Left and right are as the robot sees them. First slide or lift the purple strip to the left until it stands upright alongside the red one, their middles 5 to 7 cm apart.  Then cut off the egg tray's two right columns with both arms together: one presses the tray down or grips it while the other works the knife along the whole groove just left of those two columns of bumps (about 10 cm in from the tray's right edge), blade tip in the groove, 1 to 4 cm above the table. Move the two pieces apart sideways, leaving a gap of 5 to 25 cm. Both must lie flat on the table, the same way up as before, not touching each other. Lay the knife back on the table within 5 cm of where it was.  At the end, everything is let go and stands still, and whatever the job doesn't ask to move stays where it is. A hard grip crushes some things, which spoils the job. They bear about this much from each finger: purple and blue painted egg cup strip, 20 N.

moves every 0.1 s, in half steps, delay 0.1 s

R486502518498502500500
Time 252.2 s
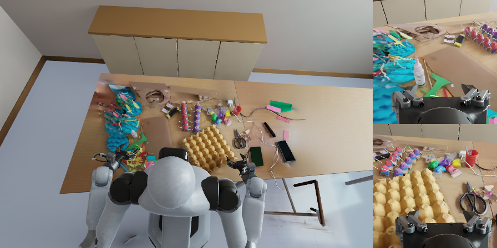C563 R572803349484561578598502518090e560757206 L408799363528558577594500466090e397751214

R472504537496504500500
R447502568498506500500e550540547
R433504586496508498500e640498567
R416508594494504501494
R414516594490506497494e700488663
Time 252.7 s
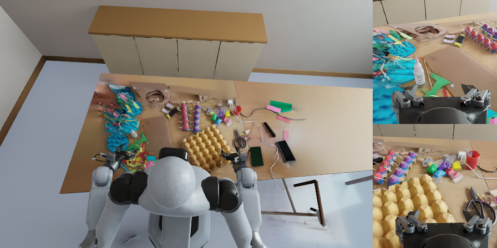C563 R562804365491564577600503509088e576762222 L408799363528558577594500466090e397751214

R411518599490506497493e653520700
R411520605490508497500e597546718
R413516606490508497500e541564717
R417510604492506497500
R421508604494508499495
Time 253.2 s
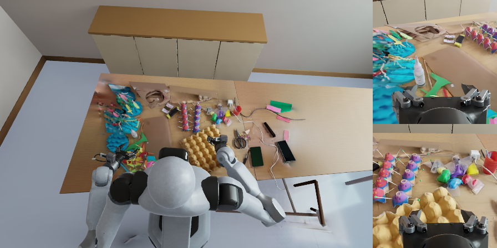C563 R543809390499571571600502500082e597770266 L408799363528558577594500466090e397751214

R421510604494508499495e444550663
R423510603494510499494e431538653
R425510603494510499500
R430512592494508499500
R437512586492510499500
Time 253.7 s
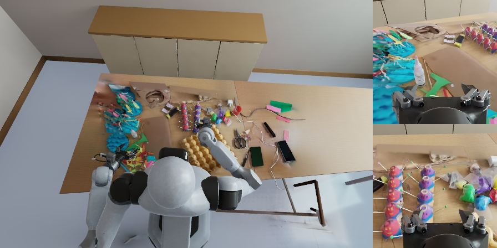C563 R524811415506575566600501490075e582781302 L408799363528558577594500466090e397751214

R455510563494508499500e462480589
R469506546e494466571
R495504523
R499504506
hold
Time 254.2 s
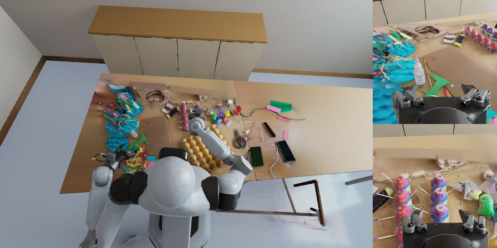C563 R517813425509576564599500487075e574779317 L408799363528558577594500466090e397751214

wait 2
R501516508498500500495
R504532516498500500495
R506540521500502500493e520478518
R506542521e527470523
R512536519
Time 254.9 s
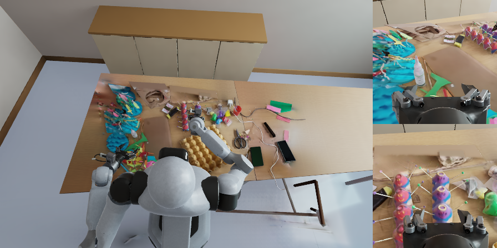C563 R517820429508577564599501486068e576777319 L408799363528558577594500466090e397751214

R510534515
R505528511e514480517
R503524510e518474520
R507510507500498498495
R504504502500500498495
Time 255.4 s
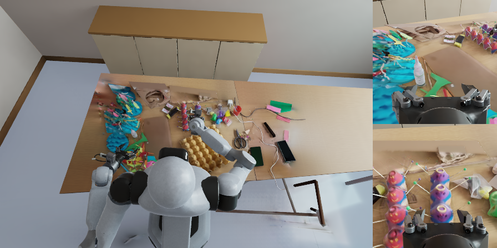C563 R518826431508577563599500487066e578773322 L408799363528558577594500466090e397751214

R504500502500500500492
R502500500500500500492
R502500500500500500492
R502498500500500498492
R502500500500500500492
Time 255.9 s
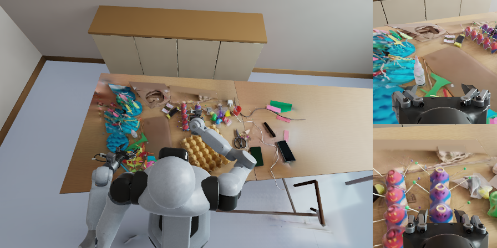C563 R518826431509577563599500486053e579772322 L408799363528558577594500466090e397751214

R500500500500500500492
R500500500500500500492
R500500500500500500492
R500500500500500500495
R500500500500500500495
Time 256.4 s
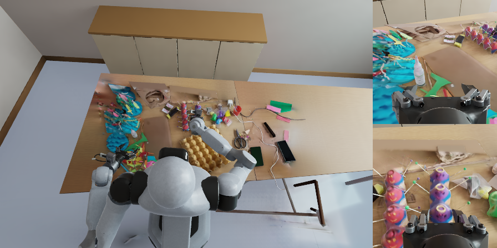C563 R518826432509577563599500487048e579772322 L408799363528558577594500466090e397751214

R500500500500500500506
hold
hold
hold
R492484503500494500500
R484470504500490500500
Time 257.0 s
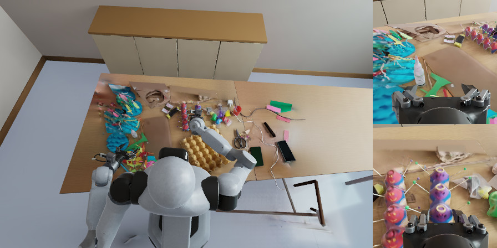C563 R518826431508577563599500488048e580771323 L408799363528558577594500466090e397751214

R467476510502480500500
R453490513502470500500e524454532
R465508510500476500500e526450531
R485514510500484498500
R492522503500492498500
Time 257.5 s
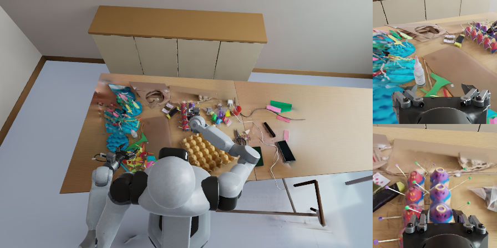C563 R509824434494577564600501508048e583765328 L408799363528558577594500466090e397751214

R502522500
R502514500e507482511
R500508498e508480513
hold
hold
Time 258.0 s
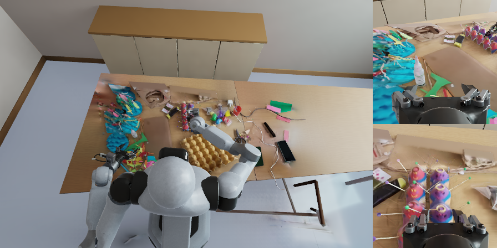C563 R509826434495576564600500508048e584762329 L408799363528558577594500466090e396751215

hold
R502502500500500500514 L516502500498506502500
R500502500500500500509 L532504498498514504500
R500478500500500500505 L558504499497524506500
R500452500e514466519 L572506498495530509500e427474532
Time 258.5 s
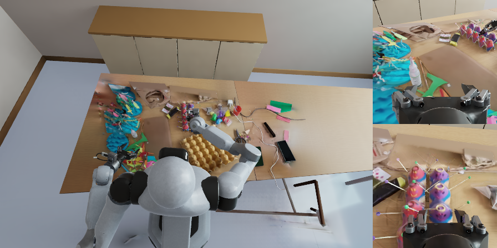C563 R509826433495577563600500508057e586761329 L414800362532560573591502458090e391750218

R513424490502504500500e529456511 L588504498495536509495e411472548
R527416475506506497500 L596508495495540509495
R549448438508508499500 L600508495495540511494
R572476411508514501500 L600506495495540511500
R583496396506516499495 L602504496495542511500e403484620
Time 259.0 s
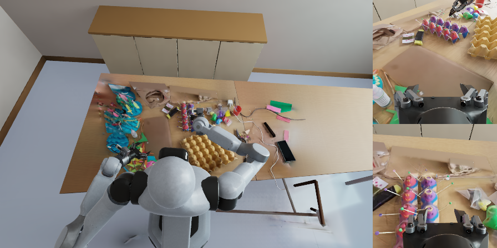C563 R521813422502574567600499499057e596754323 L437802361549567556571507430084e370746236

R577492397508514499495 L598506497495542511500e404478644
R579492398508514499494 L598508495495542513500
R581494396508514499500 L596510497495540511500
R581494396508516499500 L594508497495540511493
R581496394506516499500e547460396 L593510500495540513493e467450709
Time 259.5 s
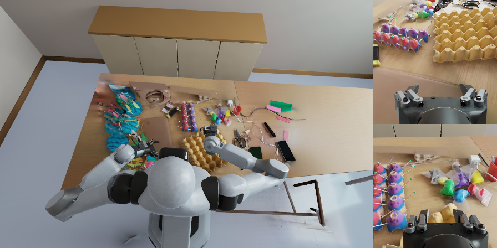C563 R542811400512569571599498485050e611748301 L460804360558574535543508410083e354744269

R579496394506514499500e541448397 L589512500495542513493e489432719
R581494396508516499500 L595514499494544515500e516424734
R581496396508516499495 L601518501494550519500e547412752
R581500394506516499495 L609522502495556523500e577402769
R583500394504516498493 L613528503495560527495e609398771
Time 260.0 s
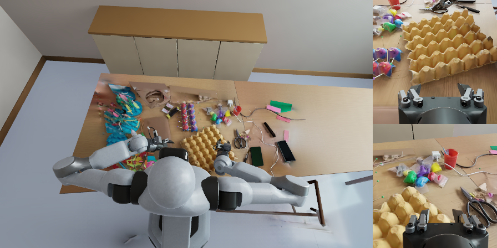C563 R567809372526562574595499468046e621728277 L484804358564576513515504401075e358735313

R583500396504514498500 L610534510498562532495e636398758
R581512398504514498495 L600538515502556532494e650412719
R581524398504514498500 L587534520503542524500e642438655
R572540407502510500500 L570528514499524512495
R567552418500508498500 L559524509499514506500
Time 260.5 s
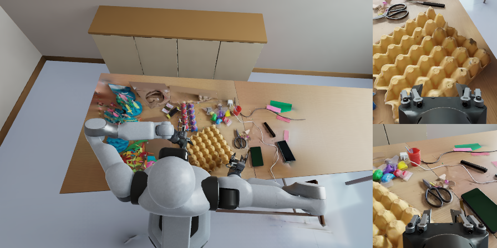C563 R588812348535558574590501456040e623708269 L510811358550586488475501403068e383724354

R550542442 L545516505498510504500
R532530460 L531510505500508502500e550466533
R514514482 L513504507e526464519
R505506493 L499504506
L498502502
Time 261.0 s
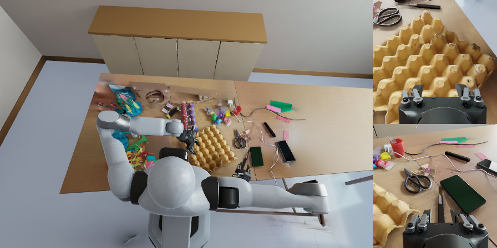C563 R595819339538558572589499454040e623705269 L517813358548586485469500405066e394720361

hold
hold
R505514511502502500488 L504518498
R514530521502502500488 L509534493
R519540530500500500492 L511546487e530500513
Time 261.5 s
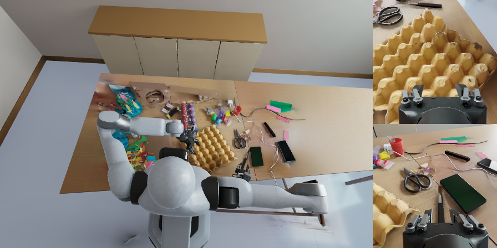C563 R596821340538558572589500454033e623707270 L517815358548586485470501405066e395721362

R524544536 L513548488e532494515
R518536530 L506544495
R510528519 L504538498
R503522512 L504534498
R503518508 L504530498e525488511
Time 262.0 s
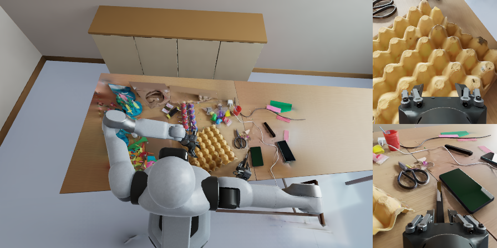C563 R600830345538558572589500454029e623715270 L519826356548586485470500405066e401722364

R500512504500500500471 L502518500500500500460e521482512
R500510498498500500471 L496506502500502502460
R495510494498500502482 L498502502500500502460
R495508494498500502486 L498502502500500502460
R497508494498500500486 L498502500500500500460
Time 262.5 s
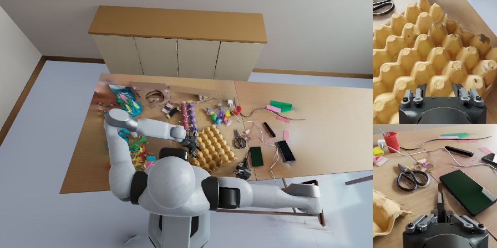C563 R601831347538556573589500454014e623716270 L520828356548586485470500405054e403721365

R497508492498500500486 L498502500500500500460
R497508492 L500502500
R497508492
R497508492
R497508492
R497508492
R497508492
R497508492
R497508492
R497508492
R497508492
R497508492
R497508492
R497508492
R487488489496500504490
R476466485495500507490
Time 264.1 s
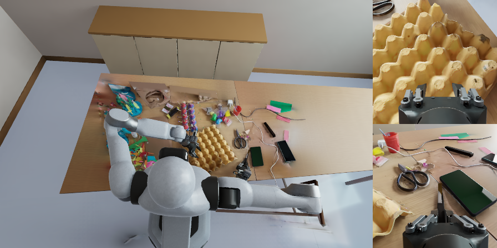C563 R600830346538558573589501453014e623710270 L520828356548586485469500405054e403721365

R477432489494496517490
R481410494493494527490
R485394510492492537490
R478396517491490545490
R483406532491490547490
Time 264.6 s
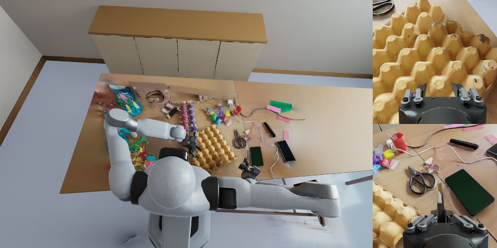C563 R594812343514573567587522457014e617682265 L520828356548586485469500405054e403721365

R487424542489490549490
R495434547489490549490
R503438548489490548490
R500446552489490548490
R494452557489492548490e523528524
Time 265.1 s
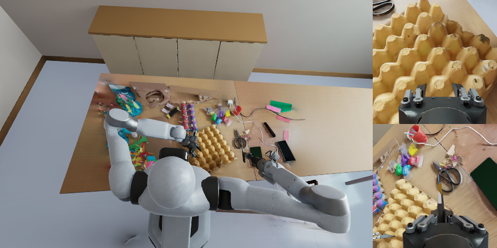C563 R588797351469578555571557459014e609667258 L520828356548586485469500405054e403721365

R469468568489492546490e539550540
R448484570489490542490
R423496569494492533490
R415506568497496523490
R400512560496496517490e530582533
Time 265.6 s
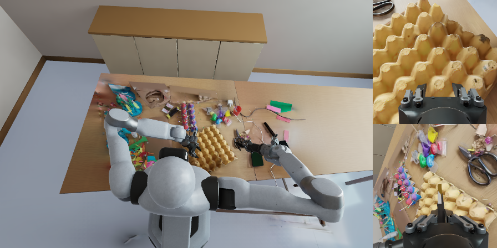C563 R572794367441567545550575456014e618686265 L520828356548586485469500405054e403721365

R396514558499496512490e527594529
R394514556499496510490
R390514557499496512490
R398508558501496512490
R408506555501498510490
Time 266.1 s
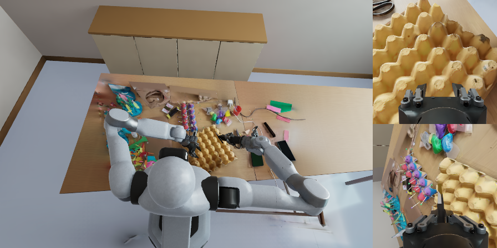C563 R545800380433562541543578454014e623715271 L520828356548586485469500405054e403721365

R435500546501500508490
R455498531
R482500518
R495498507
R502496504
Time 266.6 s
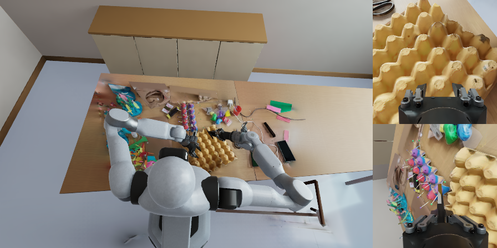C563 R535801386430559541540579454014e620735274 L520828356548586485469500405054e403721365

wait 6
R498516500
R496536500
R494548499
R493552495
R502540480500502500490
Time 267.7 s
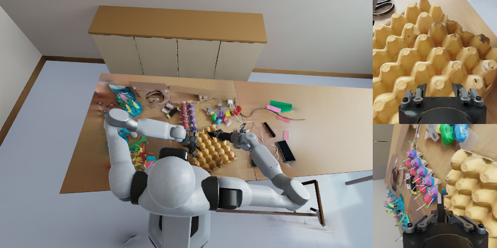C563 R535808387431559542541579455014e620736274 L520828356548586485469500405054e403721365

R510530465
R520518449
R526508445
R528504443
R526504441
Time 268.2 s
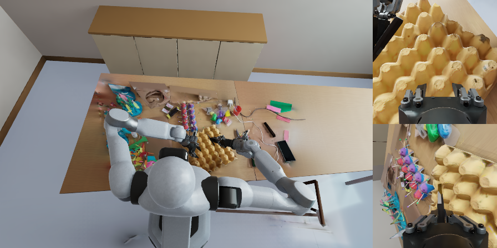C563 R540811376431559543540580455014e622726270 L520828356548586485469500405054e403721365

R525504439
R527508437
R525510435
R525508437
R527508437
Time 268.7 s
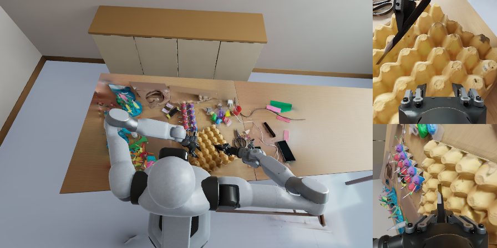C563 R547811362431559543541580456014e623704271 L520828356548586485469500405054e403721365

R527508437
R527508437
R527506437
R527506439
R527506437
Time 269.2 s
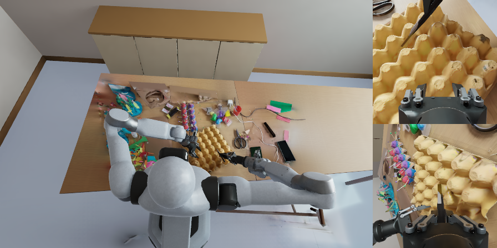C563 R553811350431559543541580456014e621690275 L520828356548586485469500405054e403721365

R527506439e489462525
R529506438e489468525
R529506436
R531506438
R531506440
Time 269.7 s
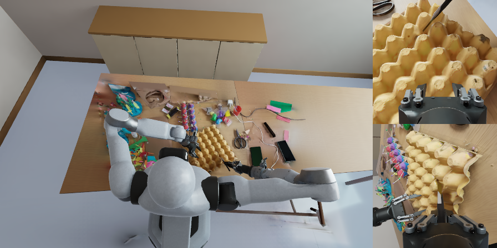C563 R560811334431559542541580456014e618681279 L520828356548586485469500405054e403721365

R531506440
R531506438
R531504438
R530490446
R527478451
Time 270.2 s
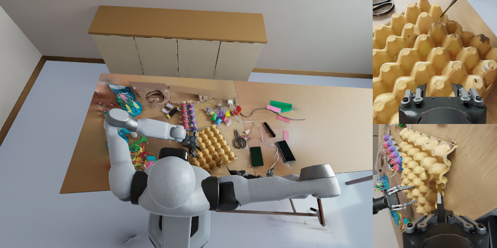C563 R567810320431559542541580456014e616676282 L520828356548586485469500405054e403721365

R517458470
R506444483
R501462494
R500490496
hold
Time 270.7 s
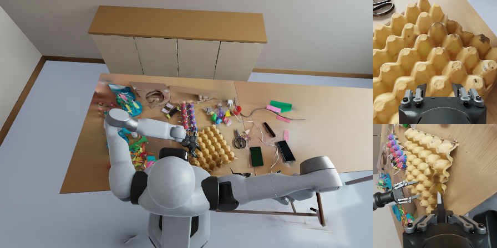C563 R570802316431560542541579455014e611667285 L520828356548586485469500405054e403721365

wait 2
R505492506503502492490
R510486513506504481490
R517484522508508467490
R517486528511510458490
R518496532513508454490
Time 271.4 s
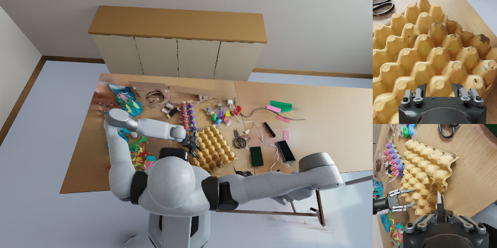C563 R575800321449571549557571458014e606660285 L520828356548586485469500405053e403721365

R520506536515508452490
R521514540517510452490
R520518538515510454490
R521522540515510454490
R523524544515510452490
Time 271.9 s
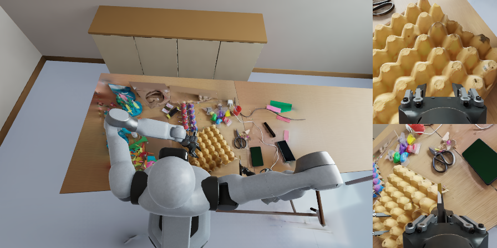C563 R584804331491577563581542460014e605659282 L520828356548586485469500405053e403721365

R521528544515510454490
R523530544515508454490e577626415
R534532552519510452490e577662401
R547536559520512447490e567694434
R538560550517512456490e550702464
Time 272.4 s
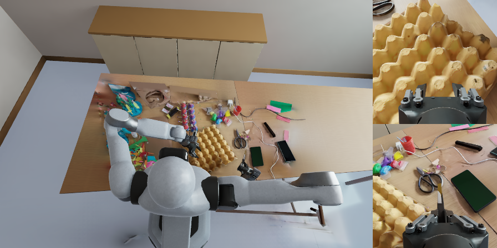C563 R592812341525566571590512458014e618685274 L520828356548586485469500405053e403721365

R526582535515510468490e530696481
R512584513506506485490e509642491
R508574501501502492490
R506548499
R504532498
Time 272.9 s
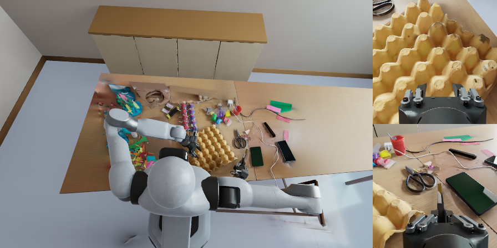C563 R595829346538556574589501454014e623717270 L520828356548586485469500405053e403721365

R504516498
R502508498
R500504498
R500502498
R500502496
R500502496
hold
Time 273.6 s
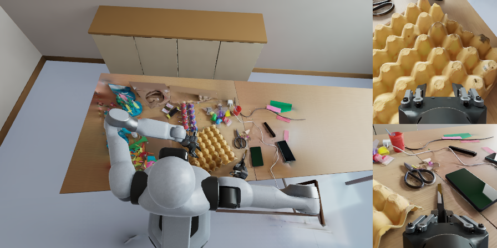C563 R596830346538556574589500454014e623720270 L520828356548586485469500405053e403721365

hold
hold
R500502498500500500514
R500502498500500500512
R500502500500500500510
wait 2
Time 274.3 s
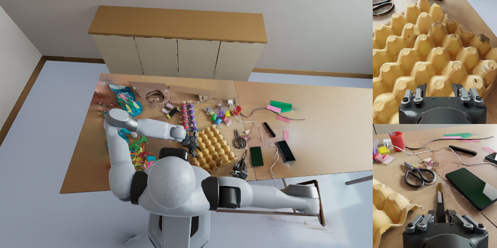C563 R595830346538556574589500454024e623719270 L520828356548586485469500405053e403721365

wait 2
R500478500498496500500
R500456500496490498500
R499424506496480498505
R495406509496476498505
R484418522493464495508
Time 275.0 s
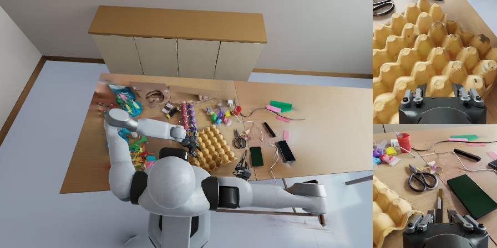C563 R596819345530559575594497465029e622702270 L520828356548586485469500405053e403721365

R470440534489452495506
R470464542489450493508
R469482548491450493506
R469492550489448493508
R474492551489448491505
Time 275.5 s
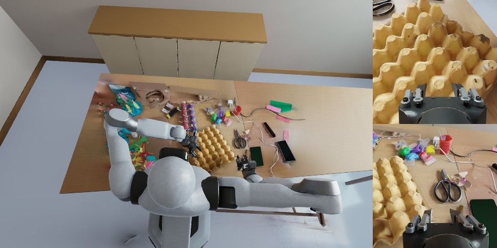C563 R587813352500568574600492506039e618682269 L520828356548586485469500405053e403721365

R474490553491450493508
R472490552491450493506
R474490551491448493508
R470490554491448493505
R474492553491450493508
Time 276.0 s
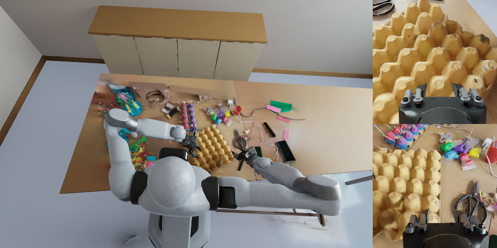C563 R577813363470578555582492557051e619687269 L520828356548586485469500405053e403721365

R470492552489450493506
R472492554489450493508
R472490557491450495505e516680502
R476490555494456497507
R476486557496462498505
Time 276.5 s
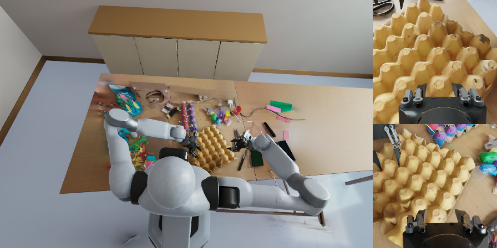C563 R569815371455586525546499589061e623715272 L520828356548586485469500405053e403721365

R481486548498472498505e476626553
R488488536498480498500e481566548
R496492519500490498500
R501494510
hold
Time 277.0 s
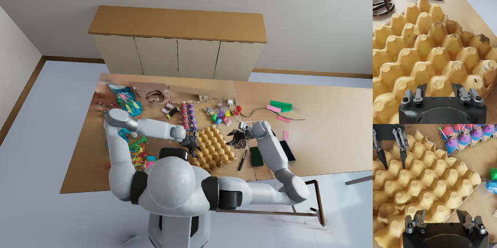C563 R565813378452587515531500595066e619738279 L520828356548586485469500405053e403721365

hold
hold
hold
R496516502 L498502500500500500508
R489534505
R482546502 Le513478507
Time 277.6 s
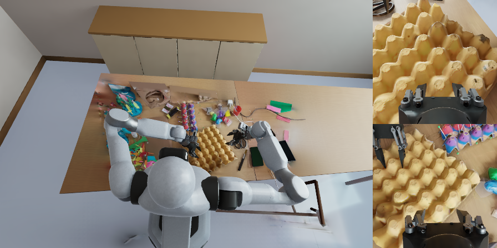C563 R565816379453587516531499595066e619739280 L520828356548586484469500405054e404720365

R484548502 Le517472508
R490544501
R492540499
R494534501e497506508
R494530501e497504508 Le517474506
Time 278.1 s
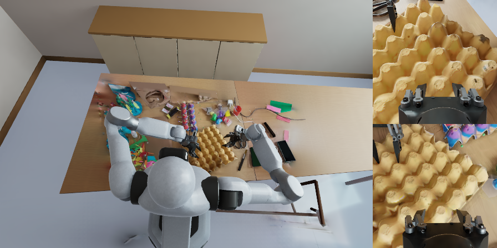C563 R562826379453587516531500595066e617744281 L520828356548586484469500405054e405717366

R498514500500500500495 Le517474506
R500504502500500500495 L496502502
R500500502500500500495 L498502500
R498500500500500500495
R498500500500500500495
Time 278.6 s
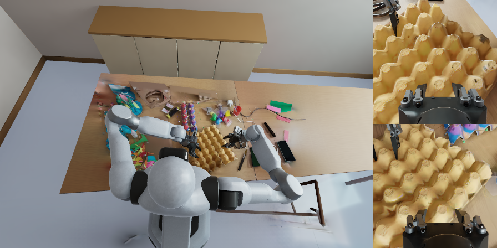C563 R562828379453587516531500595060e617745282 L520828356548586484469500405054e407714367

R498500500500500500495
R498500500500500500495
R498500500500500500495
R498500500500500502495
R498500500500498502495
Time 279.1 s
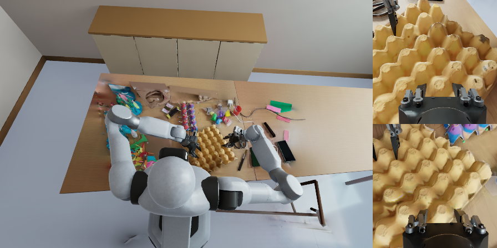C563 R562828379453587516531500595056e617745282 L520828356548586484469500405054e407714367

R498500500500500500508
hold
hold
hold
hold
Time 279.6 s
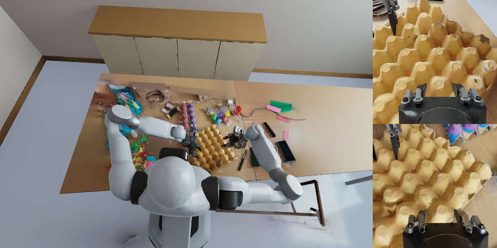C563 R562828379453587516531500595055e617745282 L520828356548586485469500405054e407714367

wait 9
R500500502 L492502497
R502500502 L485502494
R504500502 L479500490
R508500501 L476500487e496476498
R512502503 L471502475e494474499
R515502504 L467502461
R519502506 L462502448
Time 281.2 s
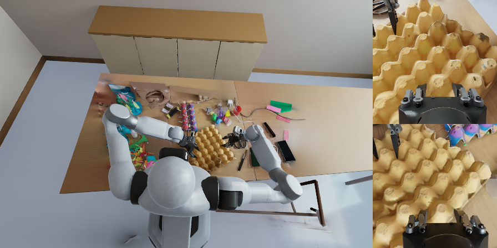C563 R560828379451586515530501595055e617745282 L516827355549586487470503404053e404711366

R525502507 L459504440494502505500
R521500506 L468502447
R521500506 L471500453
R500500500500500500500 L500500500500500500500
R500500500500500500508 L500500500
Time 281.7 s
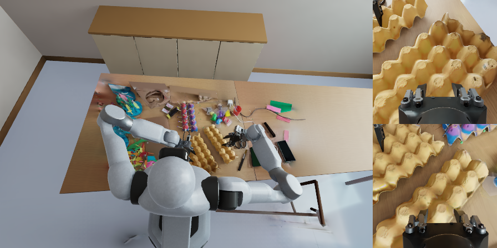C563 R562828380452586516531500595054e617745283 L510827348548587486470501405053e400710364

L503500506
R506500499
R506500499
R506500499
R510498499 L495496494
R516496496 L491494491
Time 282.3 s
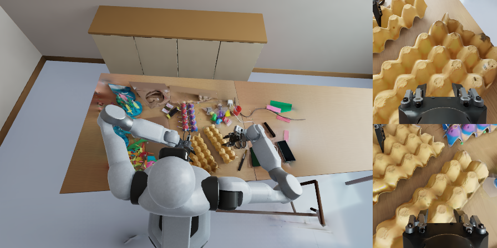C563 R562828380452586516530500595053e617745282 L510827349548587486470501405053e400710364

R519498494 L488496487
R521498494 L488496485
R519500494500500498508 L490496483e504478502
R522500496 L490496483e506474501
R500500500 L500500500
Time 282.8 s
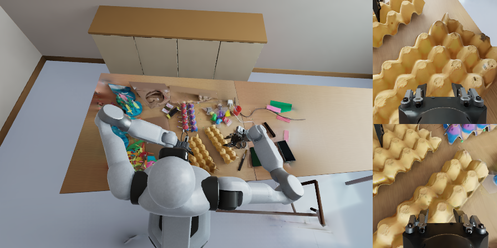C563 R565827379451586516530499595052e617744281 L507827347548587487471502404052e398708364

R500500500500500500508 L500500500
hold
R506500499
R506502499
R506502499
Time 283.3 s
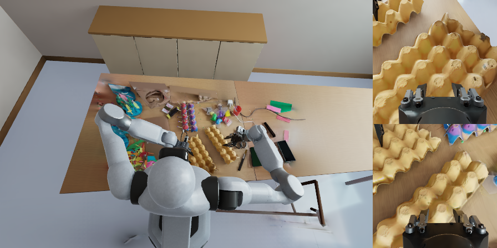C563 R565827379451586516530499595050e617743281 L507827347548587486470501405052e399707364

R506500499
R504500500
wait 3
R502500500500500500514 L500500500502500500514
R502500500500500500509 L500500500502500500509
R498500500500500500505 L502498498500500500505
L504496500
L504496502
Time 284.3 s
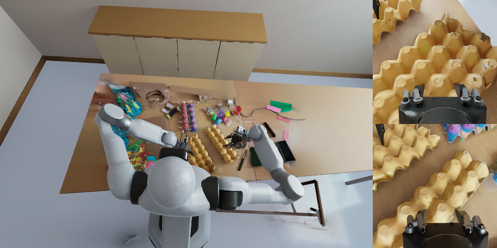C563 R565827379452586516530499595060e618743281 L506828347547587487470501405062e399706364

L504498500
R502478498 L498478500
R506458497 L492458501
R528436495 L475434511
R543422489 L459424515
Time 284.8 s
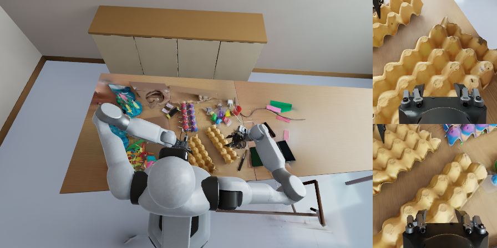C563 R567820377451586515530500595060e619738279 L504820347547587486470501405062e394702361

R563426485502500500509 L442428521502498500508
R568440480502500500509 L430440520502500500508
R557462484500502498509 L443458516500500500509
R541474489500502498505 L463472514500498500505
R515488494 L483486506
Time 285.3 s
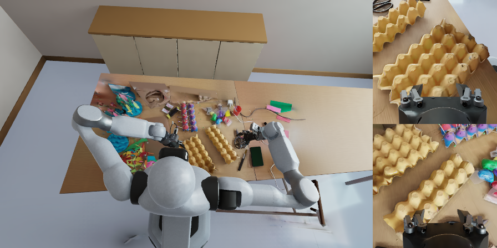C563 R581806374452586516530499595071e622726274 L491807351548587486471501404071e381691352

R508496497 L494496503
hold
hold
hold
hold
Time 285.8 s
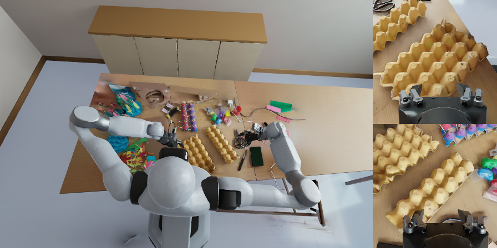C563 R582806373452586516530499595071e623724274 L490806352548587487471501404072e379690350

hold
hold
hold
hold
hold
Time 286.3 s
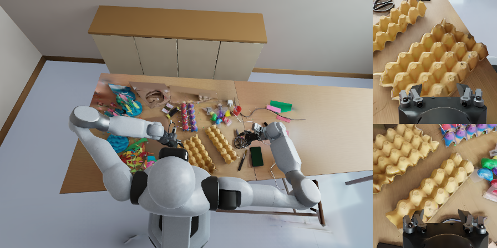C563 R582806373452586516530499595071e623724274 L490806352548587487471501404072e379690350

hold
hold
hold
hold
hold
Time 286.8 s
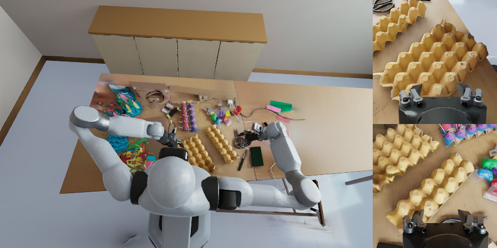C563 R582806373452586516530499595071e623724274 L490806352548587487471501404072e379690350

done
